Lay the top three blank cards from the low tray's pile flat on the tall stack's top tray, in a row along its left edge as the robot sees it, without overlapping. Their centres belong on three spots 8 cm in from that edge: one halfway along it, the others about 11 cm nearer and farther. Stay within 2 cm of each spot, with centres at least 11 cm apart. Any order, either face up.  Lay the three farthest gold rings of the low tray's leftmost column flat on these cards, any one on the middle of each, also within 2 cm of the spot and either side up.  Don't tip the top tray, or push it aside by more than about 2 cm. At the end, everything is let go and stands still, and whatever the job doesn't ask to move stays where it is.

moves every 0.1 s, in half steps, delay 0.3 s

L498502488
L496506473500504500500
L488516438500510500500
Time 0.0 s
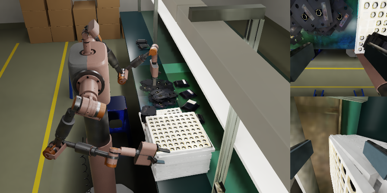C534 R530790529594532514468595494078e380773538 L517795734498600500514500401078e457775733

L480522408500514498500
L477526386498518498500
L476526378498518500500
L473526373500518500500
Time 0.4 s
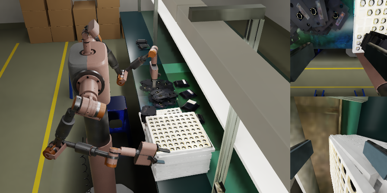C534 R530790529594532514468595494078e380773538 L515797727498600500511501401078e456776729

L473528373500518498500e481516461
L473528373498518498500e484512470
L473526375500520500500
L472526377500520500500
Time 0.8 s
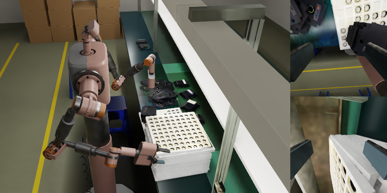C534 R530790529594532514468595494078e380773538 L510802703498600501500501400078e452781717

L474528377498518498500e496502467
L478534396498514498500e500500488
L479538416500512500500
L484540441500506500500
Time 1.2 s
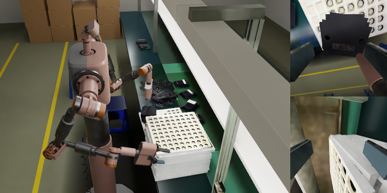C534 R530790529594532514468595494078e380773538 L506808678500600501489501401078e449782710

L488540456e499502508
L492528473e507498519
L494518485
L497506492
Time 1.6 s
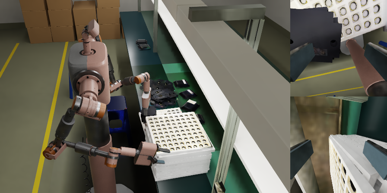C534 R530790529594532514468595494078e380773538 L502816663500600500484500401078e448783707

L497502494
L499500494
L499500494
L497498494
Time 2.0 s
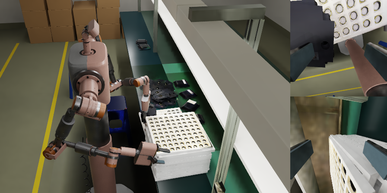C534 R530790529594532514468595494078e380773538 L501819660500600501483501401078e449783709

L497498495
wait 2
L500502498
L502504498
L502504498
Le512494518
L502504500e515494522
L504504503
L502504502
L502504500
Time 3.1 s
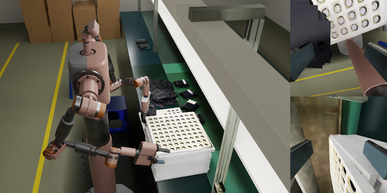C534 R530790529594532514468595494078e380773538 L501820659500600500483500401078e450782710

L500504500
L500504500
L502504502e508496513
L502504502e510494515
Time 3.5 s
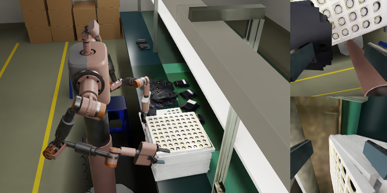C534 R530790529594532514468595494078e380773538 L502821660500600500483500401078e450782712

hold
L502504500
L502504500
L500504500
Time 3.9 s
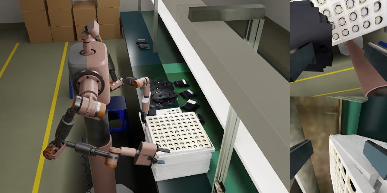C534 R530790529594532514468595494078e380773538 L502821660500600500483500401078e451781714

L502504500
L502504502
L500500500
hold
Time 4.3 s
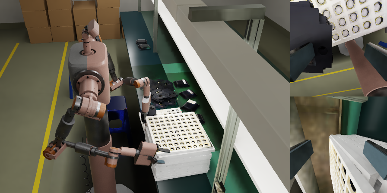C534 R530790529594532514468595494078e380773538 L503822660500600500483500401078e452781714

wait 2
L498498500
L496494499
L496492497500500500475
L495492495500500500475
L493494491500500500473
L493496491500500500478
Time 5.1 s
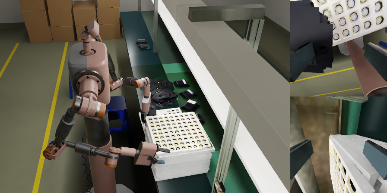C534 R530790529594532514468595494078e380773538 L502822660500600501483501401069e452781714

L495498493500500500473
L497500494500500500478
L500500498500500500486
L500500500500500500491
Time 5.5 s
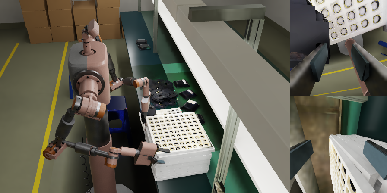C534 R530790529594532514468595494078e380773538 L501820659500600501483501401028e452781713

L502504502
L504506503
L503506505
L503506505
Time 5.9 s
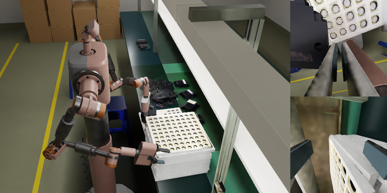C534 R530790529594532514468595494078e380773538 L501820658500600501483500402005e452781712

L503506505
L503504505
L501504504
L502504502
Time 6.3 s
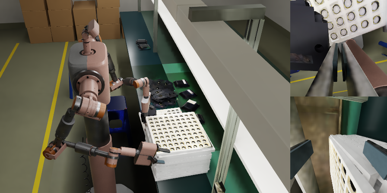C534 R530790529594532514468595494078e380773538 L502821658500600501483501402004e452781713

hold
hold
hold
hold
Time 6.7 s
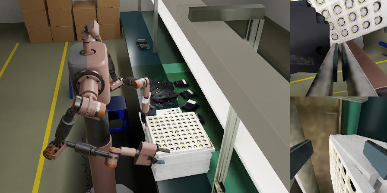C534 R530790529594532514468595494078e380773538 L502822659500600501483501401004e452781713

hold
L502502500
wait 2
L500500500500500500540
L500500500500500500540
L500500500500500500526
L500500500500500500506
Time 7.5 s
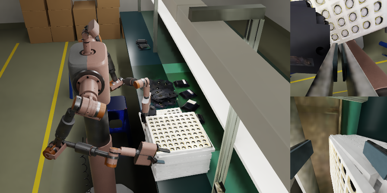C534 R530790529594532514468595494078e380773538 L502822659500600501483501402014e452781713

hold
hold
hold
hold
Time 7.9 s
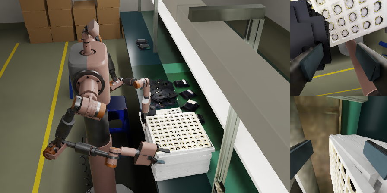C534 R530790529594532514468595494078e380773538 L502822659500600501483501402050e452781713

L500500500500500500460
L500502500500500500460
L500500500500500500477
L500500500500500500492
hold
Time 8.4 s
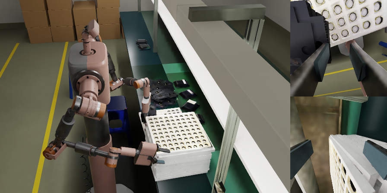C534 R530790529594532514468595494078e380773538 L502822659500600501483501402023e452781713

hold
hold
hold
hold
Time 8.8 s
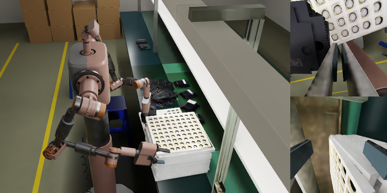C534 R530790529594532514468595494078e380773538 L502822659500600501483501401005e452781714

L502502500
L502506500
L502504502
hold
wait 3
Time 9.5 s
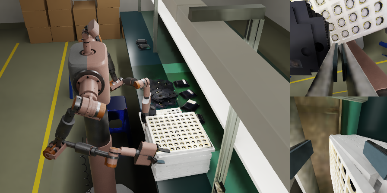C534 R530790529594532514468595494078e380773538 L503823659500600501483501402004e452781714

L500500500500500500540
L500500500500500500540
L500500500500500500529
L500500500500500500509
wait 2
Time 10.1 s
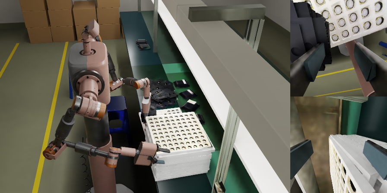C534 R530790529594532514468595494078e380773538 L503823659500600501483501402047e452781714

hold
hold
L500500500500500500460
L500500500500500500460
L500500500500500500474
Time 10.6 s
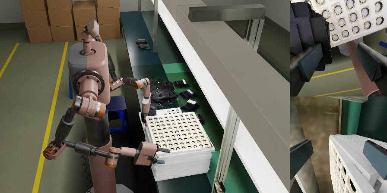C534 R530790529594532514468595494078e380773538 L503823659500600501483501402053e452781714

L500500500500500500490
hold
hold
hold
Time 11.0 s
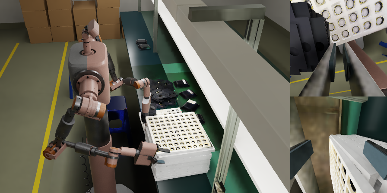C534 R530790529594532514468595494078e380773538 L503823659500600501483501402008e452781714

hold
L500504500
L502506500
hold
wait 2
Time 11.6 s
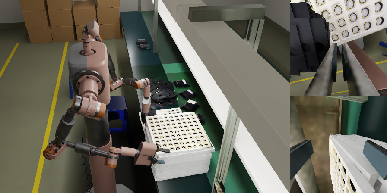C534 R530790529594532514468595494078e380773538 L503823659500600501483501402006e452781714

hold
L500500500500500500540
L500500500500500500540
L500500500500500500522
hold
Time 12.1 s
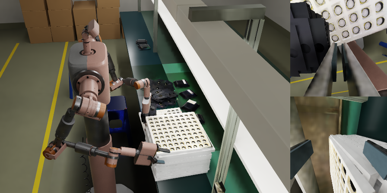C534 R530790529594532514468595494078e380773538 L503824659500600501483501402016e452781714

hold
hold
hold
L500500500500500500489
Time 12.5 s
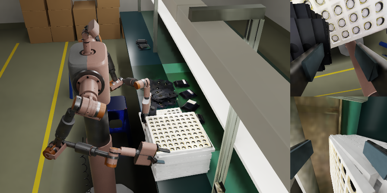C534 R530790529594532514468595494078e380773538 L503824659500600501483501402047e452781714

L500500500500500500489
hold
hold
hold
hold
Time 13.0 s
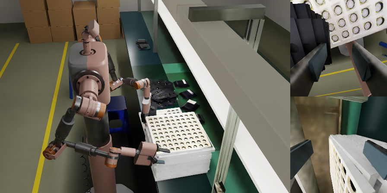C534 R530790529594532514468595494078e380773538 L503824659500600501483501402038e452781714

L500492498
L500484498
L503468508492498499492
L506454517484498500492
L519456551466494501500
L529462581447492503500
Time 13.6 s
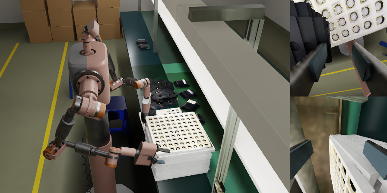C534 R530790529594532514468595494078e380773538 L503822660500600500483500401035e451781715

L536466604437488502506e440506613
L537470614433486503506e437502605
L531476613433484505500
L522484604433484505500
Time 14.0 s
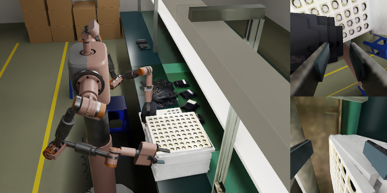C534 R530790529594532514468595494078e380773538 L507813671499595470485470406032e446782727

L509496594433484505500
L499502585430486507500
L495508580430486507494
L497510580432486507494
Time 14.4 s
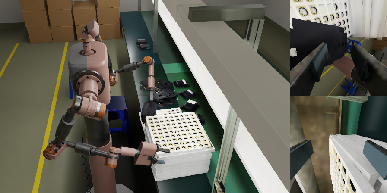C534 R530790529594532514468595494078e380773538 L512808691501569427491428432036e435782743

L496526560440488508500
L498542544449490507500
L499552520467494506500
L504552503481496506500
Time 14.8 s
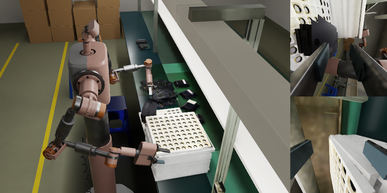C534 R530790529594532514468595494078e380773538 L511810707507525404498403474031e432781747

L503536496492498503500
L501518496
L500506498
hold
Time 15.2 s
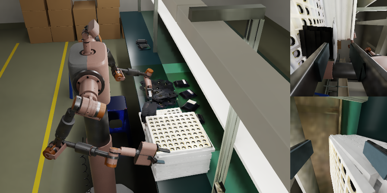C534 R530790529594532514468595494078e380773538 L511820711511504401500400496031e442776749

hold
hold
L501500494
L504500488
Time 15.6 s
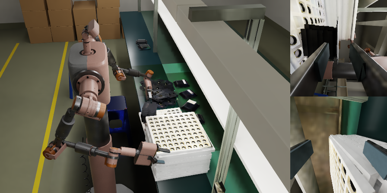C534 R530790529594532514468595494078e380773538 L511821710511503401500400497031e443776749

L505500480
L504498474
L504500474500500500491
L501500478500500500491
L500500486500500500487
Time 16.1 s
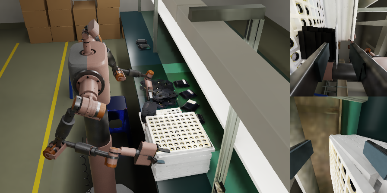C534 R530790529594532514468595494078e380773538 L512820708511503401500400497031e443776747

L501500492500500500489
L500500498500500500484
L500500500500500500486
hold
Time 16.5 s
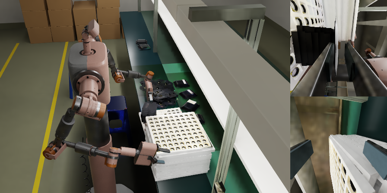C534 R530790529594532514468595494078e380773538 L512820704510504401500400496014e441778745

hold
hold
hold
L500494500
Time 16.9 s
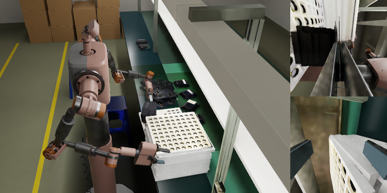C534 R530790529594532514468595494078e380773538 L513820704510504401500400496001e441779745

L500488500
L505466493
L510446487500496500499
L526424469502490498499
L538412455506486497499
L548404446507482495499
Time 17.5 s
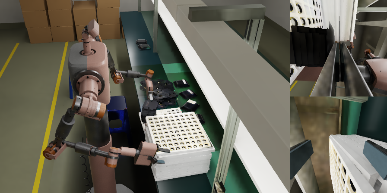C534 R530790529594532514468595494078e380773538 L513816703511504401502400496001e438780743

L551400440507482495499
L558416429507482495499
L565430422506482497499
L571450411506484499499
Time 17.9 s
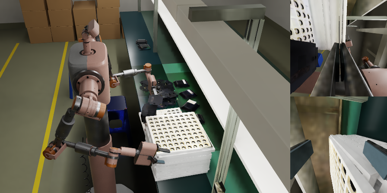C534 R530790529594532514468595494078e380773538 L522797693522508403503400493001e431785734

L575464405506486497499
L578470402506486497499
L580468400506484499499
L577474395504486499499e529492468
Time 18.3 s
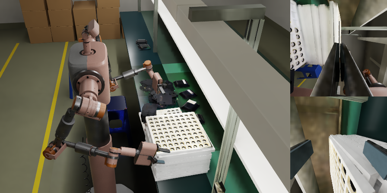C534 R530790529594532514468595494078e380773538 L536786677535513407504401488001e433787722

L575484395504488499499e531490482
L571498395504490499499
L571506395504490499499
L562508401504492501499e539482469
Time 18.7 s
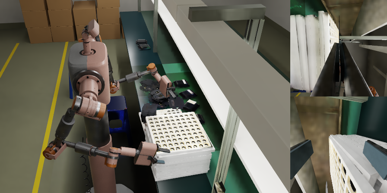C534 R530790529594532514468595494078e380773538 L553781656545516412505401484001e440786711

L553510410502494500499e536482489
L531520434
L514524454
L507516475e509498523
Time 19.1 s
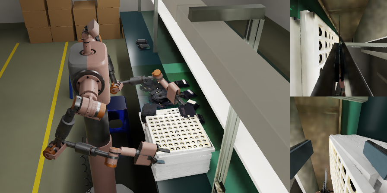C534 R530790529594532514468595494078e380773538 L567782636551519416506402482001e447782703

L504508486e508500542
L499508496
hold
hold
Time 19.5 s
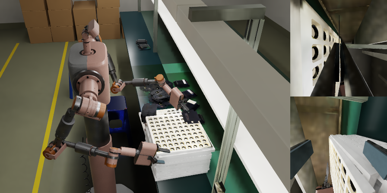C534 R530790529594532514468595494078e380773538 L571786627552519417506402482001e451780703

hold
L502504502
L502510502
L502512502e507498537
L502510500e510496548
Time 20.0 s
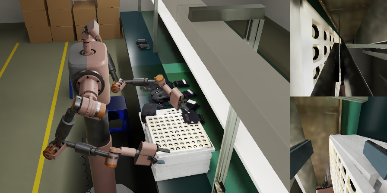C534 R530790529594532514468595494078e380773538 L571786627552519417506402481001e452780707

L499512504
L500506502
L502502500500498500514e508496533
L500500500500498500514e510494542
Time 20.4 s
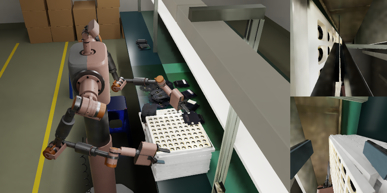C534 R530790529594532514468595494078e380773538 L571788627552519417506402482001e453780712

L498502502502500498505
hold
hold
hold
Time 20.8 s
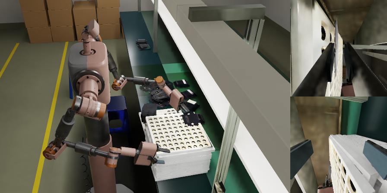C534 R530790529594532514468595494078e380773538 L572789628553519417507402481014e454779717

hold
L499500506
L498500512
L489500533
L483500550500502500500e490498557
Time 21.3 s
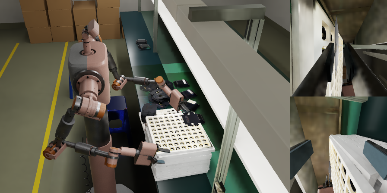C534 R530790529594532514468595494078e380773538 L572789628553519417507402481014e454779718

L466504574498508500500e478500576
L449506594498510500500
L437506606496512501500
L428508611494514501500
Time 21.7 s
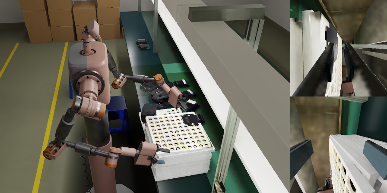C534 R530790529594532514468595494078e380773538 L569788635551518416505402482014e452779725

L430508614494514503500
L430508614496512501500
L428510611496514501505e449500546
L427514609494514501505e454498538
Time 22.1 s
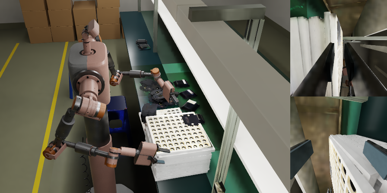C534 R530790529594532514468595494078e380773538 L555789657542515411503401485014e443780740

L421522602492514501500
L416536596494516501500
L413546587494518503505
L412552583494520503505
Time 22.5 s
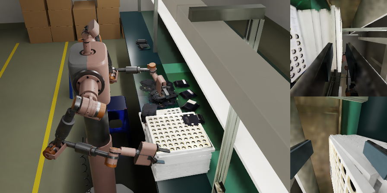C534 R530790529594532514468595494078e380773538 L539791679532511406501401488019e434779750

L417556578494518503500
L421558574494516503500e500492512
L445566551494512501500e519496496
L467576532496506501500
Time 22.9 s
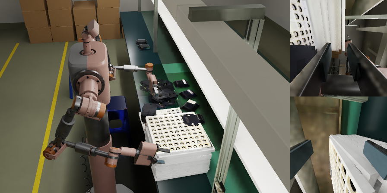C534 R530790529594532514468595494078e380773538 L520800696518507402500400493023e429777757

L488568511
L498560498
L503538494
L503518496
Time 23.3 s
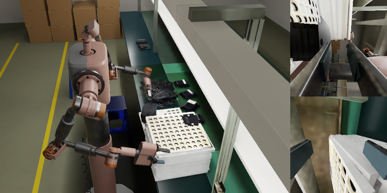C534 R530790529594532514468595494078e380773538 L509815706511503401499400497023e432776758

L500506500
hold
hold
hold
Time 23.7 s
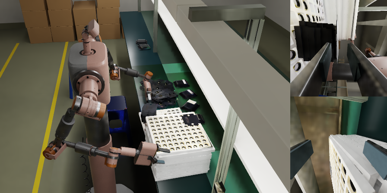C534 R530790529594532514468595494078e380773538 L510821706511503401500400497023e437775756

L503500494
L506500489
L505500480
L504500474
L503500476
L501502480
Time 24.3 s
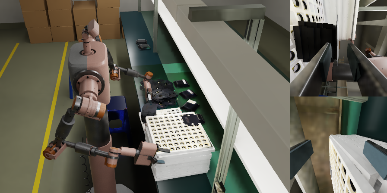C534 R530790529594532514468595494078e380773538 L510821704511503401500400497023e437776755

L502500486500500502488
L501500492500500502488
L501500496500500500484
L500500500500500500487
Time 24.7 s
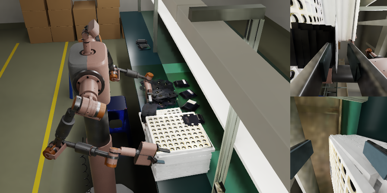C534 R530790529594532514468595494078e380773538 L511821700511503401500400497019e436777753

hold
hold
hold
hold
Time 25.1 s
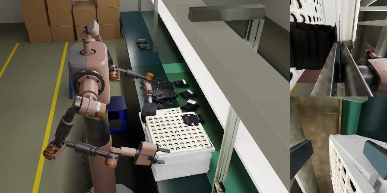C534 R530790529594532514468595494078e380773538 L511821699511503401500400497001e436777753

L500494500
L498488498
L503464492502498500499
L506444487
L513420467505492497499
L521404450506488497499
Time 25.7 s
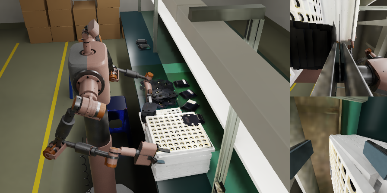C534 R530790529594532514468595494078e380773538 L511819698511503401501400497001e434778753

L522398438507486495499
L527398435508484497499e461518478
L533412420508484497499e481520465
L539430406507484495499
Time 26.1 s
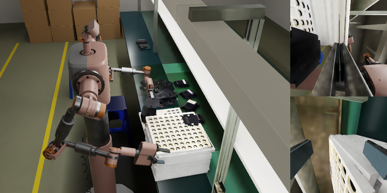C534 R530790529594532514468595494078e380773538 L515802690518507402502400494001e423780754

L545446395506486497499
L548458387508486497499
L544470381506486497499
L548474381506488497499e534520414
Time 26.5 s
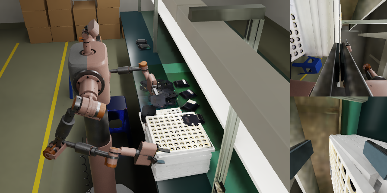C534 R530790529594532514468595494078e380773538 L523786673530513405504401488001e420784747

L545488379504490499499e536518400
L545496377504490499499
L538502386502492498499
L532510397502494498499
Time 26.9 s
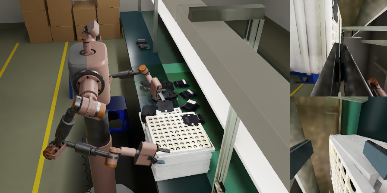C534 R530790529594532514468595494078e380773538 L533782650540518410506402483001e425787734

L520518426
L511520449e521496497
L506516473e519494523
L502512486
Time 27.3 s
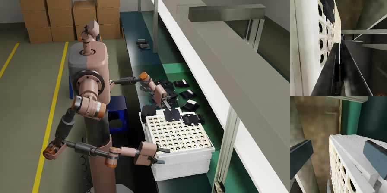C534 R530790529594532514468595494078e380773538 L541783628544519413506402481001e431789717

L501504494
hold
hold
hold
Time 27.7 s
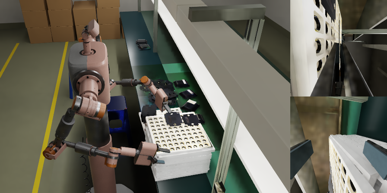C534 R530790529594532514468595494078e380773538 L542786622545520413506402481001e434788717

L500504500
L500506500
L502506500
L502506500e510494528
L500506500e512494534
L498506500
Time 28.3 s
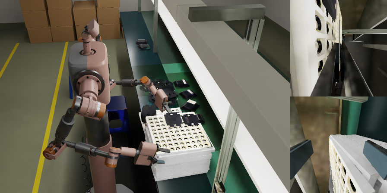C534 R530790529594532514468595494078e380773538 L542787622545520413506402481001e434788718

L500504500502500500514
L500500502500500500514
L500500502500500500505e506496517
Le506496515
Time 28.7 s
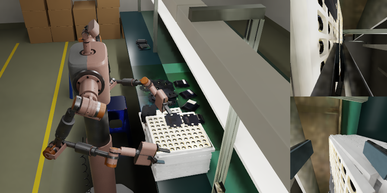C534 R530790529594532514468595494078e380773538 L543788622545520413506402481005e435787721

hold
hold
hold
L499500506
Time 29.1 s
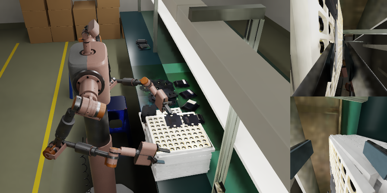C534 R530790529594532514468595494078e380773538 L543788622545520413506402481014e436787723

L498500512
L491500533
L487500553
L477502582498506500500
L464508602496510499500
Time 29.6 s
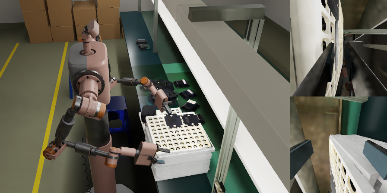C534 R530790529594532514468595494078e380773538 L542788624545520413506402481014e435787726

L460510620494510501500
L457512625494512501500
L456512627494512503500
L456512629494512503500e461486549
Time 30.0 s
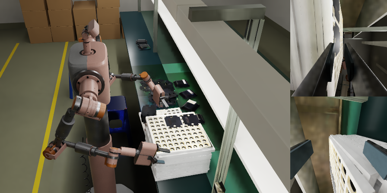C534 R530790529594532514468595494078e380773538 L536788641540517410504402483014e431785739

L454520627494514501506e467488538
L454528619494514501506
L450544612494514503505
L447558608492516503500
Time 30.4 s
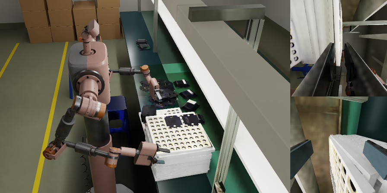C534 R530790529594532514468595494078e380773538 L526790667530512405501401487016e423781752

L448566602492518503500
L451568596491516505500
L467572568495510503500e535496495
L480580540498506502500e543500480
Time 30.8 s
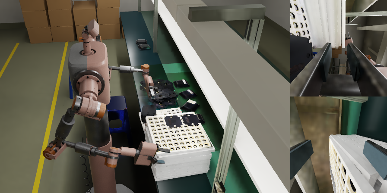C534 R530790529594532514468595494078e380773538 L514800689517507402500400493023e421778758

L496572516
L502560500
L503538496
L505520497
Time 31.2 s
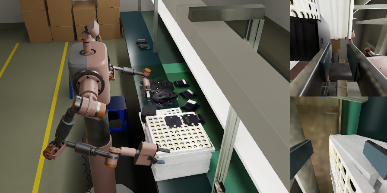C534 R530790529594532514468595494078e380773538 L507815702511503401499400496023e428777758

L502508500
hold
hold
hold
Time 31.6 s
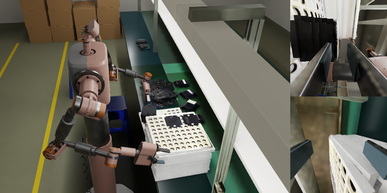C534 R530790529594532514468595494078e380773538 L508822702511503401500400497023e433777755

L503500494
L504500488
L504500482
L505500476
L503500476
L503500480
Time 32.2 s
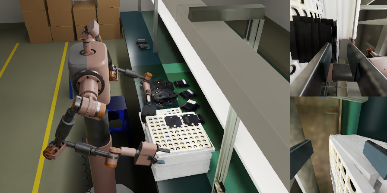C534 R530790529594532514468595494078e380773538 L508822700510503401500400497023e434777755

L502500488500500502488
L501502492500500502488
L501502496500500500484
L500500500500500500487
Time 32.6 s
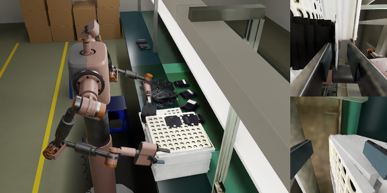C534 R530790529594532514468595494078e380773538 L509822696510503401500400497019e433778753

hold
hold
hold
hold
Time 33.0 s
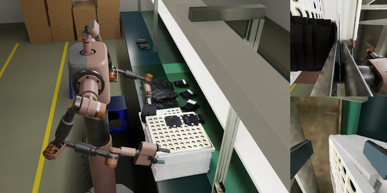C534 R530790529594532514468595494078e380773538 L509822695510503401500400497001e433778753

L500494500
L500488500
L501466494502498500499
L500446488
L498420467503494496499
L501404452504490499499
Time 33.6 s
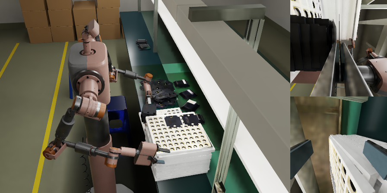C534 R530790529594532514468595494078e380773538 L509820695510504401501400497001e431779753

L498396439506488497499
L499394435508486497499e439514488
L498408423508486497499e453516475
L500418409507486495499
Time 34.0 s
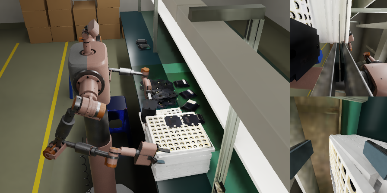C534 R530790529594532514468595494078e380773538 L510803687516506401503400494001e419781755

L500438393506486497499
L500454383508486497499
L499466375506488497499
L501474373506488497499e499532407
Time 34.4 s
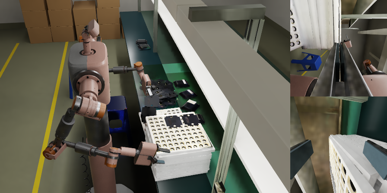C534 R530790529594532514468595494078e380773538 L511785670528512405504401488001e410784750

L503486373506490499499e501532387
L503496371504492499499
L504504383502494498499
L504510396500496498499
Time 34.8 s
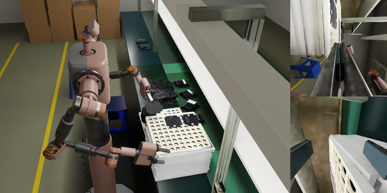C534 R530790529594532514468595494078e380773538 L512780645537518409506402482001e408789736

L504518426
L505520450500498500499
L504516472e514500514
L502508486e519498535
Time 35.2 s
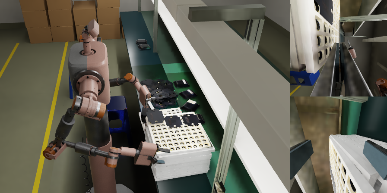C534 R530790529594532514468595494078e380773538 L513782622541519411505402481001e409792717

L499506496
hold
hold
hold
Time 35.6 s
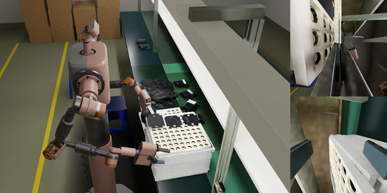C534 R530790529594532514468595494078e380773538 L513785617542519411506402481001e410792717

L500504500
L500510500
L498510502
L498510502e509498525
L498508500e512498528
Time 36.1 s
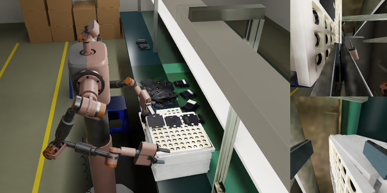C534 R530790529594532514468595494078e380773538 L513785617542520411506402481001e410792718

L498506500
L500502500500500500514
L500500500500500502514
L500500500500500502505
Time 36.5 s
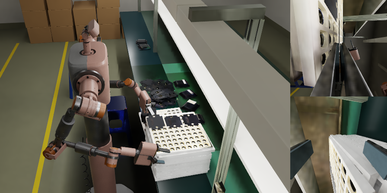C534 R530790529594532514468595494078e380773538 L513787617542520411506402481001e411792721

L500500500e507498511
Le506498513
hold
hold
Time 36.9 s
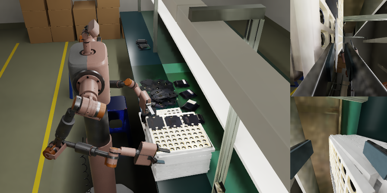C534 R530790529594532514468595494078e380773538 L513787617542520411506402481014e411792721

hold
L499500506
L498500512
L502500531505502497500
L506498547507504495500
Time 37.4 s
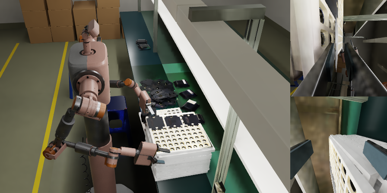C534 R530790529594532514468595494078e380773538 L513788618542520411506402481014e412792723

L537498566520512485500
L566500576534518474500
L593496585543522467500
L603498587547526464500
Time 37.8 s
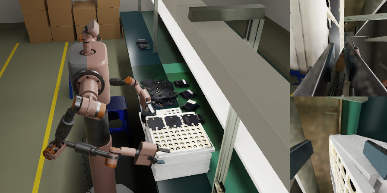C534 R530790529594532514468595494078e380773538 L514788624539523411503403476014e416789731

L601502590547524464500
L596508596545522466500
L573528601540520471500
L558544609536518475500
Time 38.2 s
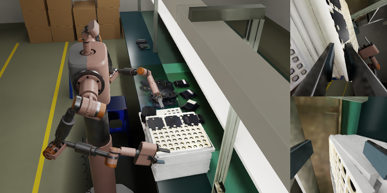C534 R530790529594532514468595494078e380773538 L532787642532541415473418450014e440778748

L547556613535516477505e514468534
L543560615533516476505e504476527
L541560615532516476505
L541560617533514478500
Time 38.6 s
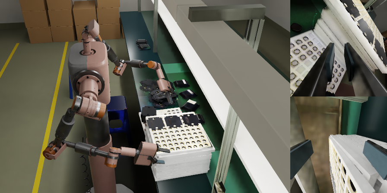C534 R530790529594532514468595494078e380773538 L546794663530558424447444436016e453766759

L539560616533514476500
L541560615533516476500
L538566604529514480506
L534568593525512481506e498502498
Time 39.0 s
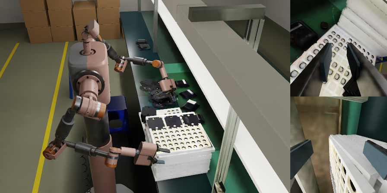C534 R530790529594532514468595494078e380773538 L555807686533569436430473434022e454761764

L524578560515506490500e501516480
L520584529506500497500
L513578510
L510568503
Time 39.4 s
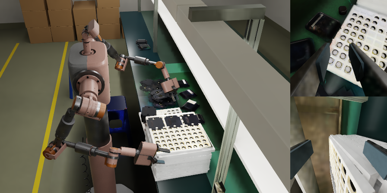C534 R530790529594532514468595494078e380773538 L562820707538576447420498440028e454759766

L508554501
L508542501
L506524501
L502514500
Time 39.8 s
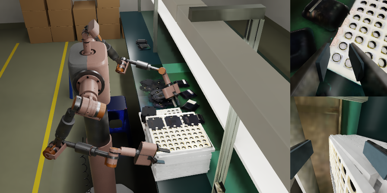C534 R530790529594532514468595494078e380773538 L565836709538577448420500441028e456762760

L504506501
L502500500
hold
hold
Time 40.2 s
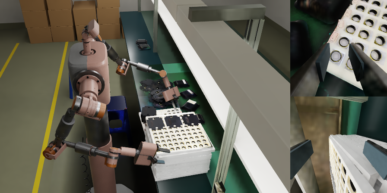C534 R530790529594532514468595494078e380773538 L565842709538577448420499440028e457764757

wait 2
L501504504500500500483
L501506504500500500483
L503510505500500500483
L504512503500500500487
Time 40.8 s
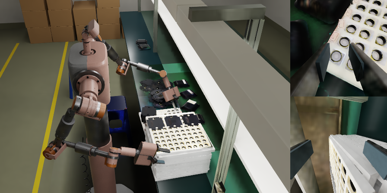C534 R530790529594532514468595494078e380773538 L565842709538577448420499440022e458764757

L504510501
L502510498
L502506498
L502504500
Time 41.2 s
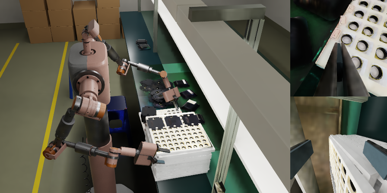C534 R530790529594532514468595494078e380773538 L565844710538577448420499440000e458764756

hold
hold
hold
hold
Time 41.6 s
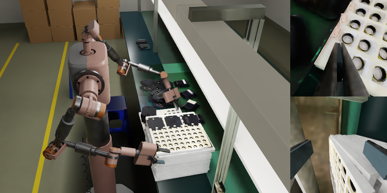C534 R530790529594532514468595494078e380773538 L566845710538577448420499440000e459764755

L500504500
L502508500
L502508500
L502508500
L500506500
L500504500
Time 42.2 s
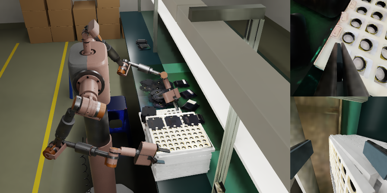C534 R530790529594532514468595494078e380773538 L566846710538577448420499440000e459764754

hold
hold
hold
hold
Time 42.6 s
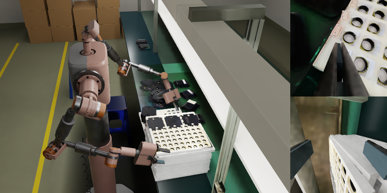C534 R530790529594532514468595494078e380773538 L566847710538577448420499440000e460764753

L500502500500500500514
L500502500500500500508
L500500500500500500506
L500500500500500500506
L500494500500500500506
L500488500500500500506
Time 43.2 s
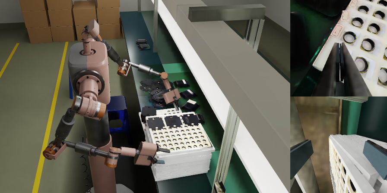C534 R530790529594532514468595494078e380773538 L566847710538576448420499440000e460764753

L504462501500500500506
L506436499500500500506
L513408496502500498506
L517388492502502498506
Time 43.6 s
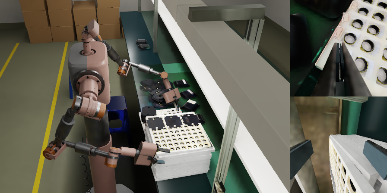C534 R530790529594532514468595494078e380773538 L567845710538577448420499439000e460763755

L517386476500502498506
L516394460500502498506e514486502
L509412431500502498506e519496482
L505424404500502498506
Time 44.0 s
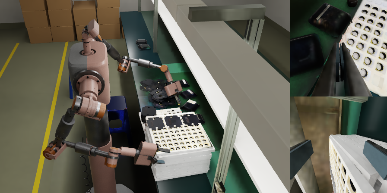C534 R530790529594532514468595494078e380773538 L569826708538577449421498439000e460759760

L502428393500502498506
L503432389500502498506
L503432387500504498506
L503432387500502498506
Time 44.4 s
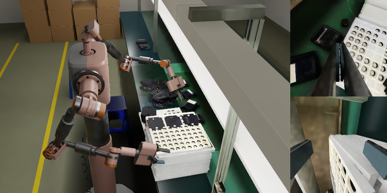C534 R530790529594532514468595494078e380773538 L571808693538577449421498438001e464757757

L503432389500502498506e539496433
L501432387500502498506e541492425
L503442385500502500506
L504452381500504498506
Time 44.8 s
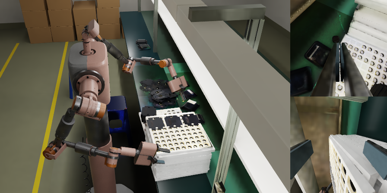C534 R530790529594532514468595494078e380773538 L572795671538577449421499439001e472756747

L507472376500502498506
L507490372500500500506
L507502374500500500506
L507508378500502500506
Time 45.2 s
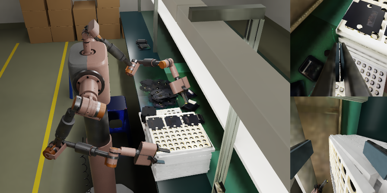C534 R530790529594532514468595494078e380773538 L573784647539577449420500439001e481753731

L506518400500502500506
L505526422500500500506
L502530454500500500506e507486475
L501528476500502500506e507490495
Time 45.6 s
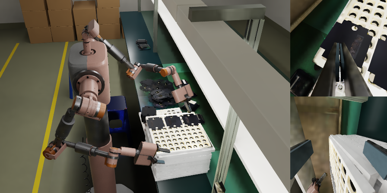C534 R530790529594532514468595494078e380773538 L574785622538577449420500440001e486750713

L503518494500500500506
L500510500500500502506
L498504498500500500506
L500500498500500500506
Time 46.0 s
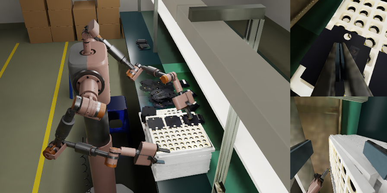C534 R530790529594532514468595494078e380773538 L575791614538577449420500440001e487748707

L500500500500500500506
L500498500500500500506
L498500500500500500506
L500500500498500500496
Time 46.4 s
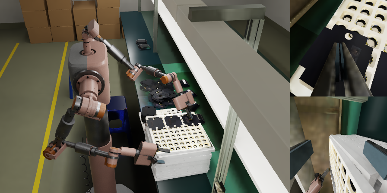C534 R530790529594532514468595494078e380773538 L575791614538577449420500440001e487748707

hold
hold
hold
hold
hold
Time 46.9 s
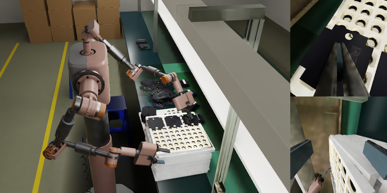C534 R530790529594532514468595494078e380773538 L576791614539577449420500440000e487748707

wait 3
L500492500
L500486500
L495478524500500500514
L488472545500502500506
L480484584
L472496615500502500500
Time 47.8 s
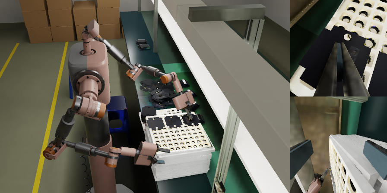C534 R530790529594532514468595494078e380773538 L575790614538577448420500440004e486748709

L468506633502504500507
L467510637502504500507
L470520631500502500506
L472534629500502500500
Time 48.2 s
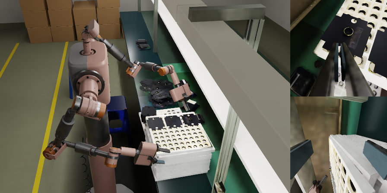C534 R530790529594532514468595494078e380773538 L571786632537576448419500442005e483751725

L475550626500502502506e437528580
L475562622500502502505e434530568
L476570620500500502505
L476570620500500502500
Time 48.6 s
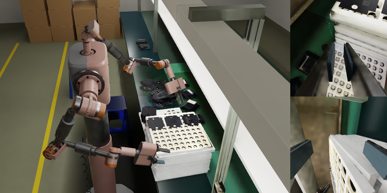C534 R530790529594532514468595494078e380773538 L564791659536577447417501445014e473755746

L476570618500502502505
L476570618
L479574610500500502505
L482576603
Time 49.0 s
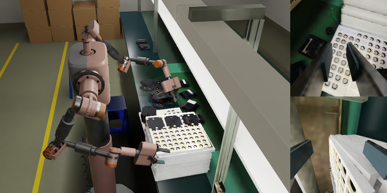C534 R530790529594532514468595494078e380773538 L559804683534576445415501448022e460759759

L493582568e476520497
L501590536e492528473
L507582511
L510572503
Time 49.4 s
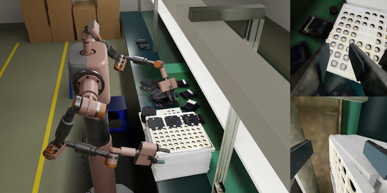C534 R530790529594532514468595494078e380773538 L556819705534576445414501449028e452760767

L508556499
L504546499
L504528499
L502516500
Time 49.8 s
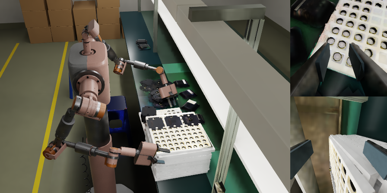C534 R530790529594532514468595494078e380773538 L556836708533577445414500449028e451765761

L502506500
hold
hold
hold
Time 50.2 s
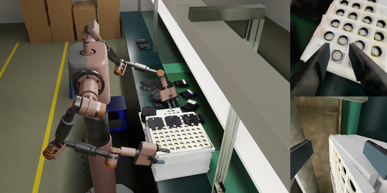C534 R530790529594532514468595494078e380773538 L557842708533577445414499448028e453766759

L500502500500502500483
L502506500500502500483
L502510500500500500483
L502512502500500500486
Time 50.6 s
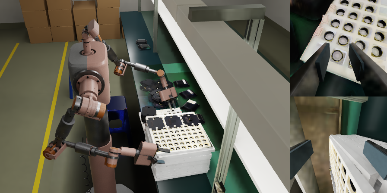C534 R530790529594532514468595494078e380773538 L557842708533577445414499448023e453766758

L502512502
L502512500
L502512500
L502512500
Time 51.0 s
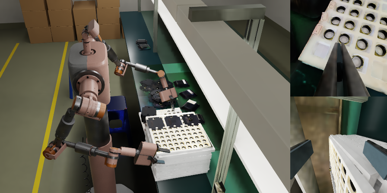C534 R530790529594532514468595494078e380773538 L557844708532577445414499449000e454766757

L502510500
L500508500
L500506500
L500504500
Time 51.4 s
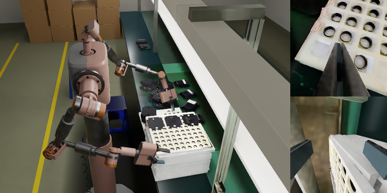C534 R530790529594532514468595494078e380773538 L558846708532577445414499449000e454766756

hold
hold
hold
hold
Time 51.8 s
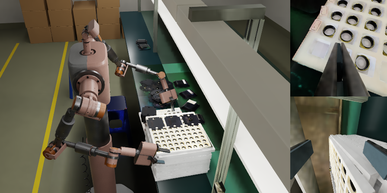C534 R530790529594532514468595494078e380773538 L558847708532577445414499449000e455766756

L500502500500500500514
L500502500500500500508
L500500500500500500506
L500500500500500500506
L500494500500500500506
L500486500500500500506
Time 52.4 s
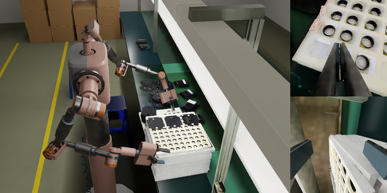C534 R530790529594532514468595494078e380773538 L558847708532577444414499449001e455766756

L504460501500500500506
L506434499500500500506
L513404494502502498506
L517384492502502498506
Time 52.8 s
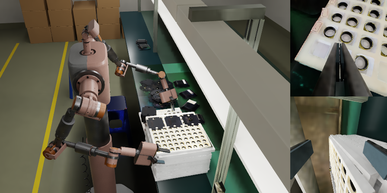C534 R530790529594532514468595494078e380773538 L558845708532577444414499448001e455766757

L512386473500502498506
L504396454500502498506e510490501
L494412423500502498506e510504483
L487424399500502498506
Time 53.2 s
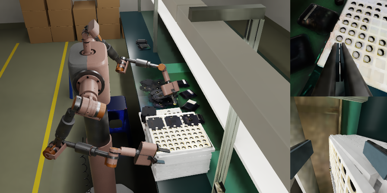C534 R530790529594532514468595494078e380773538 L561825706533577445415499447001e456762761

L481432390500504498506
L479434388500502498506
L479434388500502498506
L479432386500504498506
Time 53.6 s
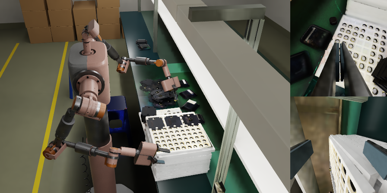C534 R530790529594532514468595494078e380773538 L559807690533577445415498447001e458761759

L479432386500502498506
L479432386500502498506e538506426
L480442382500504498506e536506416
L480452380500502498506
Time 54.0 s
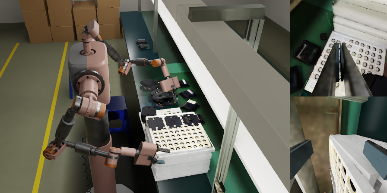C534 R530790529594532514468595494078e380773538 L555794667533577445415498447001e465762750

L479472376500502498506
L479490372500502498506
L479502372500502500506
L479506374500502500506
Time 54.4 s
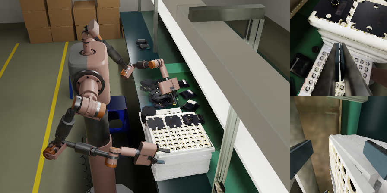C534 R530790529594532514468595494078e380773538 L551783643533577445415499447001e472762734

L484518395500502500506
L489528416500502500506
L495530451500500500506
L497530475500500500506
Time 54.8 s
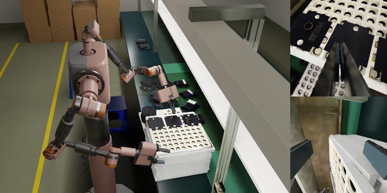C534 R530790529594532514468595494078e380773538 L547784617533577445415500448001e475763716

L499520490500500500506
L500510498500500500506
L500504500500500500506
L500502500500500500506
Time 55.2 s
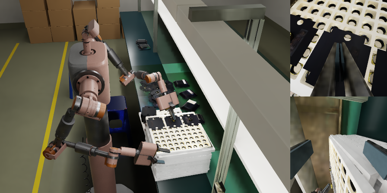C534 R530790529594532514468595494078e380773538 L547789608533577445415500448001e475763709

L500500502500500500506
L500500502500500500506
L500500500500500500496
hold
hold
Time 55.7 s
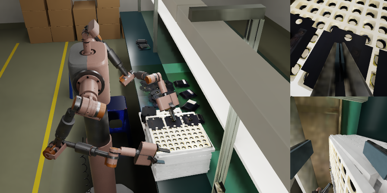C534 R530790529594532514468595494078e380773538 L547790608533577445415500448001e474764709

hold
hold
hold
hold
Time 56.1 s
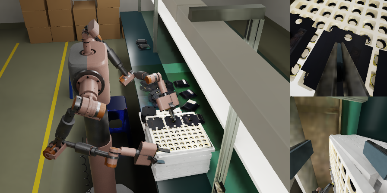C534 R530790529594532514468595494078e380773538 L547790608533577445415500448000e475764709

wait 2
L500494500
L500488500
L500480518500502500514
L499472536500502500506
L502482575
L504496605500502500500
L505504624500502500506
L503508628500502500506
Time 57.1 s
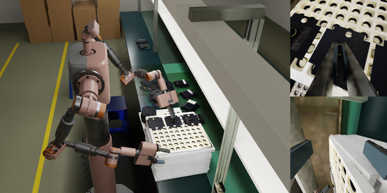C534 R530790529594532514468595494078e380773538 L546787613532577445414500449004e475763714

L503514630500502500506
L503518628500502502505
L501534623500500502505
L500548619500500500500
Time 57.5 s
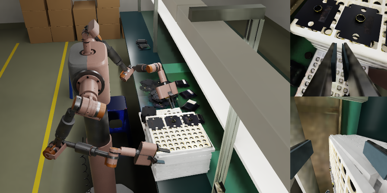C534 R530790529594532514468595494078e380773538 L547787638531577444413500452008e470764732

L496560617502500500505
L497566615500500502500
L497566615500500502505e445508551
L497566615500500502500e448506543
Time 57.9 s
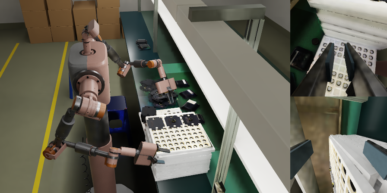C534 R530790529594532514468595494078e380773538 L547794663530577443411501454016e461765750

L495566610500500502505
L497566613
L499570597500500502500
L501572581
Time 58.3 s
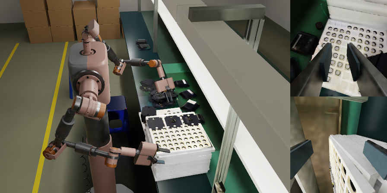C534 R530790529594532514468595494078e380773538 L546807686529576442410501456024e451766761

L505578549
L509584523
L509574505
L508562501e509520465
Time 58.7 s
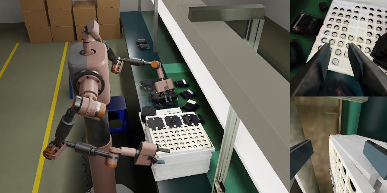C534 R530790529594532514468595494078e380773538 L547822704529576442410501457026e445765766

L506548499e508516469
L504540499
L504524501
L502514500
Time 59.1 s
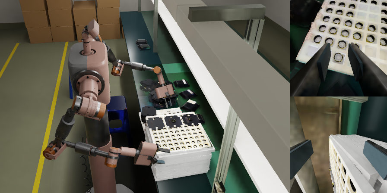C534 R530790529594532514468595494078e380773538 L548836706528577442410500457026e446768761

L502506498
hold
hold
hold
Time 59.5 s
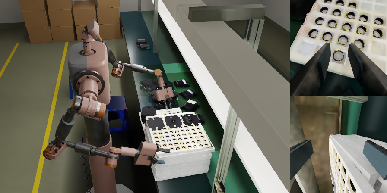C534 R530790529594532514468595494078e380773538 L548842706528577442410500456026e447770758

hold
L500502500500500500485
L500506500500500500485
L500508500500500500483
L500510502500500500487
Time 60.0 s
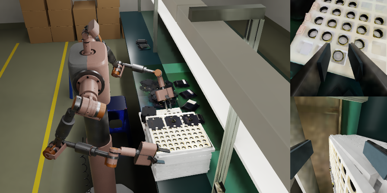C534 R530790529594532514468595494078e380773538 L548842706528577442410500456021e447770758

L502512502
L502512500
L502512498
L502512500
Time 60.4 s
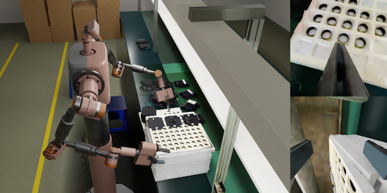C534 R530790529594532514468595494078e380773538 L548844706528577442410500456000e447770757

L502510500
L500508500
L500506500
L500504500
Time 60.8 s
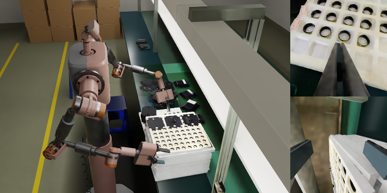C534 R530790529594532514468595494078e380773538 L548846706528577442410500456000e448770756

hold
hold
hold
hold
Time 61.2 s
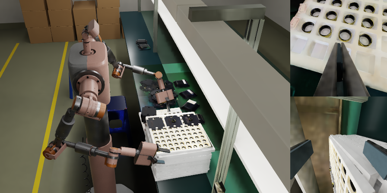C534 R530790529594532514468595494078e380773538 L549847706528577442410500456000e448770756

L500502500500500502514
L500502500500500500508
L502500500500500500506
L500498500500500500506
L500490500500500500506
L500486500500500500506
L504456499500500500506
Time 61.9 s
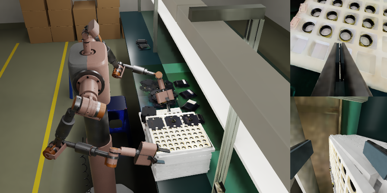C534 R530790529594532514468595494078e380773538 L549847706528577442410499456001e448770756

L506428499500500500506
L513398496500502498506
L517380492500502498506
L509386467500502498506
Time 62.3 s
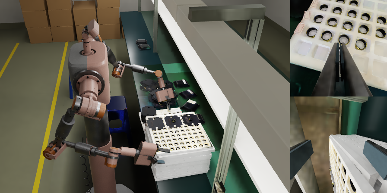C534 R530790529594532514468595494078e380773538 L549841706528577442410499456001e448769758

L495398445502502498506e508496497
L477416416502502498506e503512480
L466428396500502498506
L459432387498502498506
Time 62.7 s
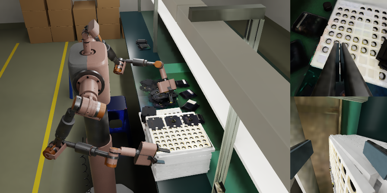C534 R530790529594532514468595494078e380773538 L551818702528577442411499455001e450765762

L459434387500502498506
L459434385500504498506
L459434385500504498506
L459434385500502498506
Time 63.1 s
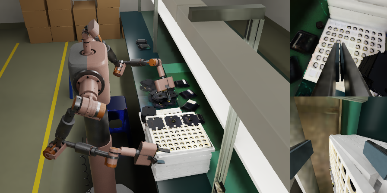C534 R530790529594532514468595494078e380773538 L545803681528577443411499455001e452768756

L457434383498502498506e533512424
L457442383498502498506e532512415
L456452379498502498506
L454474377500504498506
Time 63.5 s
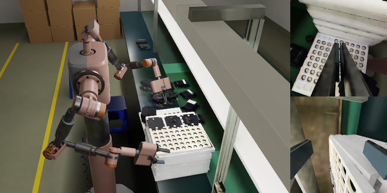C534 R530790529594532514468595494078e380773538 L536790657528577443411499455001e457770745

L451490370500504500506
L453500372500502500506
L453506372500502500506
L462516392500502500506
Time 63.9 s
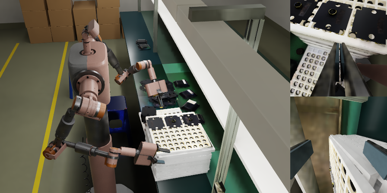C534 R530790529594532514468595494078e380773538 L527782633528577442411500455001e462773727

L474524412500502500506
L485532446500500500506
L496532471500500500506
L499522490500500500506
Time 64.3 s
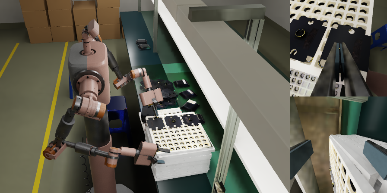C534 R530790529594532514468595494078e380773538 L519784609528577442410500456001e463774711

L498512498500500500506e487508492
L500506500500500500506e491506491
L500500498500500500506
L500500500500500500506
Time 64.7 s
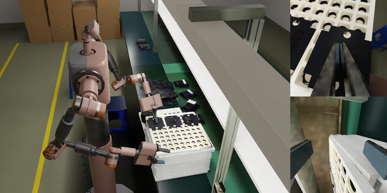C534 R530790529594532514468595494078e380773538 L518790603528577443410500456001e461775706

L500500500500500500506
L500500500500500500506
L500500500500500500496
hold
hold
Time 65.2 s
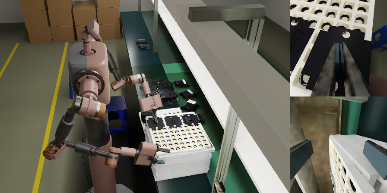C534 R530790529594532514468595494078e380773538 L518790603528577442410500456001e460776706

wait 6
L500494500
L500488500
L503472508500500500514
L506458517500500500508
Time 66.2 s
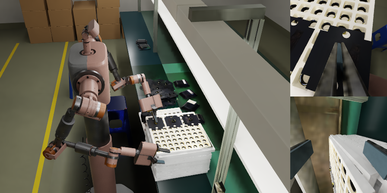C534 R530790529594532514468595494078e380773538 L518790603528577442410500456000e460776706

L515456538500500500510
L523460556500500500511
L537476582500500500518
L545490597500500500515
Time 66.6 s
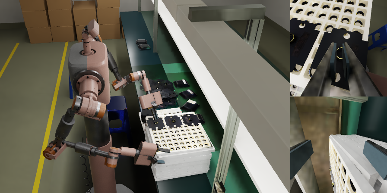C534 R530790529594532514468595494078e380773538 L518785606528577443410500456012e462774707

L551500612500498500518
L553504616500498500514e505484598
L555506616500498500517e501480595
L557506619500498500514
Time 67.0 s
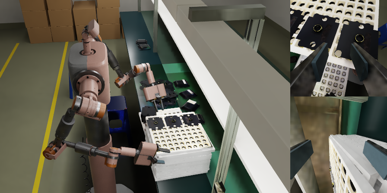C534 R530790529594532514468595494078e380773538 L526780623527577442410500457039e465772718

L552506610500496502516
L547506603500496502512
L533504571500498500506
L521502541
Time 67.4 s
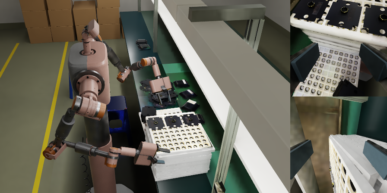C534 R530790529594532514468595494078e380773538 L536781647527577442410500457066e465769735

L508502515
L501500504
hold
hold
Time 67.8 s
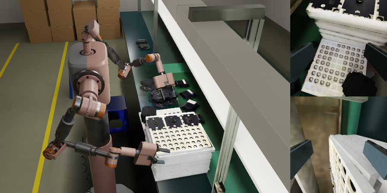C534 R530790529594532514468595494078e380773538 L542782659528577442410500456077e464766743

hold
hold
hold
hold
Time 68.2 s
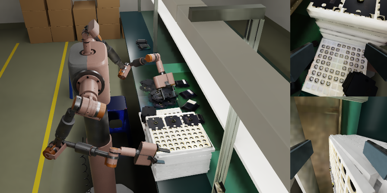C534 R530790529594532514468595494078e380773538 L542782659528577442410500456077e464766743

hold
hold
hold
hold
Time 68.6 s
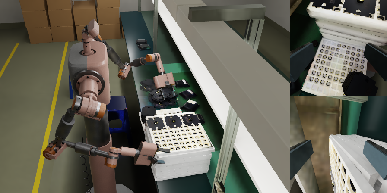C534 R530790529594532514468595494078e380773538 L542782659528577442410500456077e464766743

hold
hold
hold
hold
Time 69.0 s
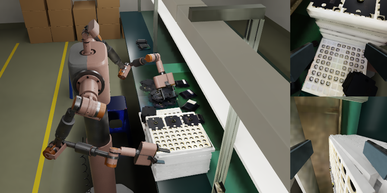C534 R530790529594532514468595494078e380773538 L542782659528577442410500456077e464766743

done
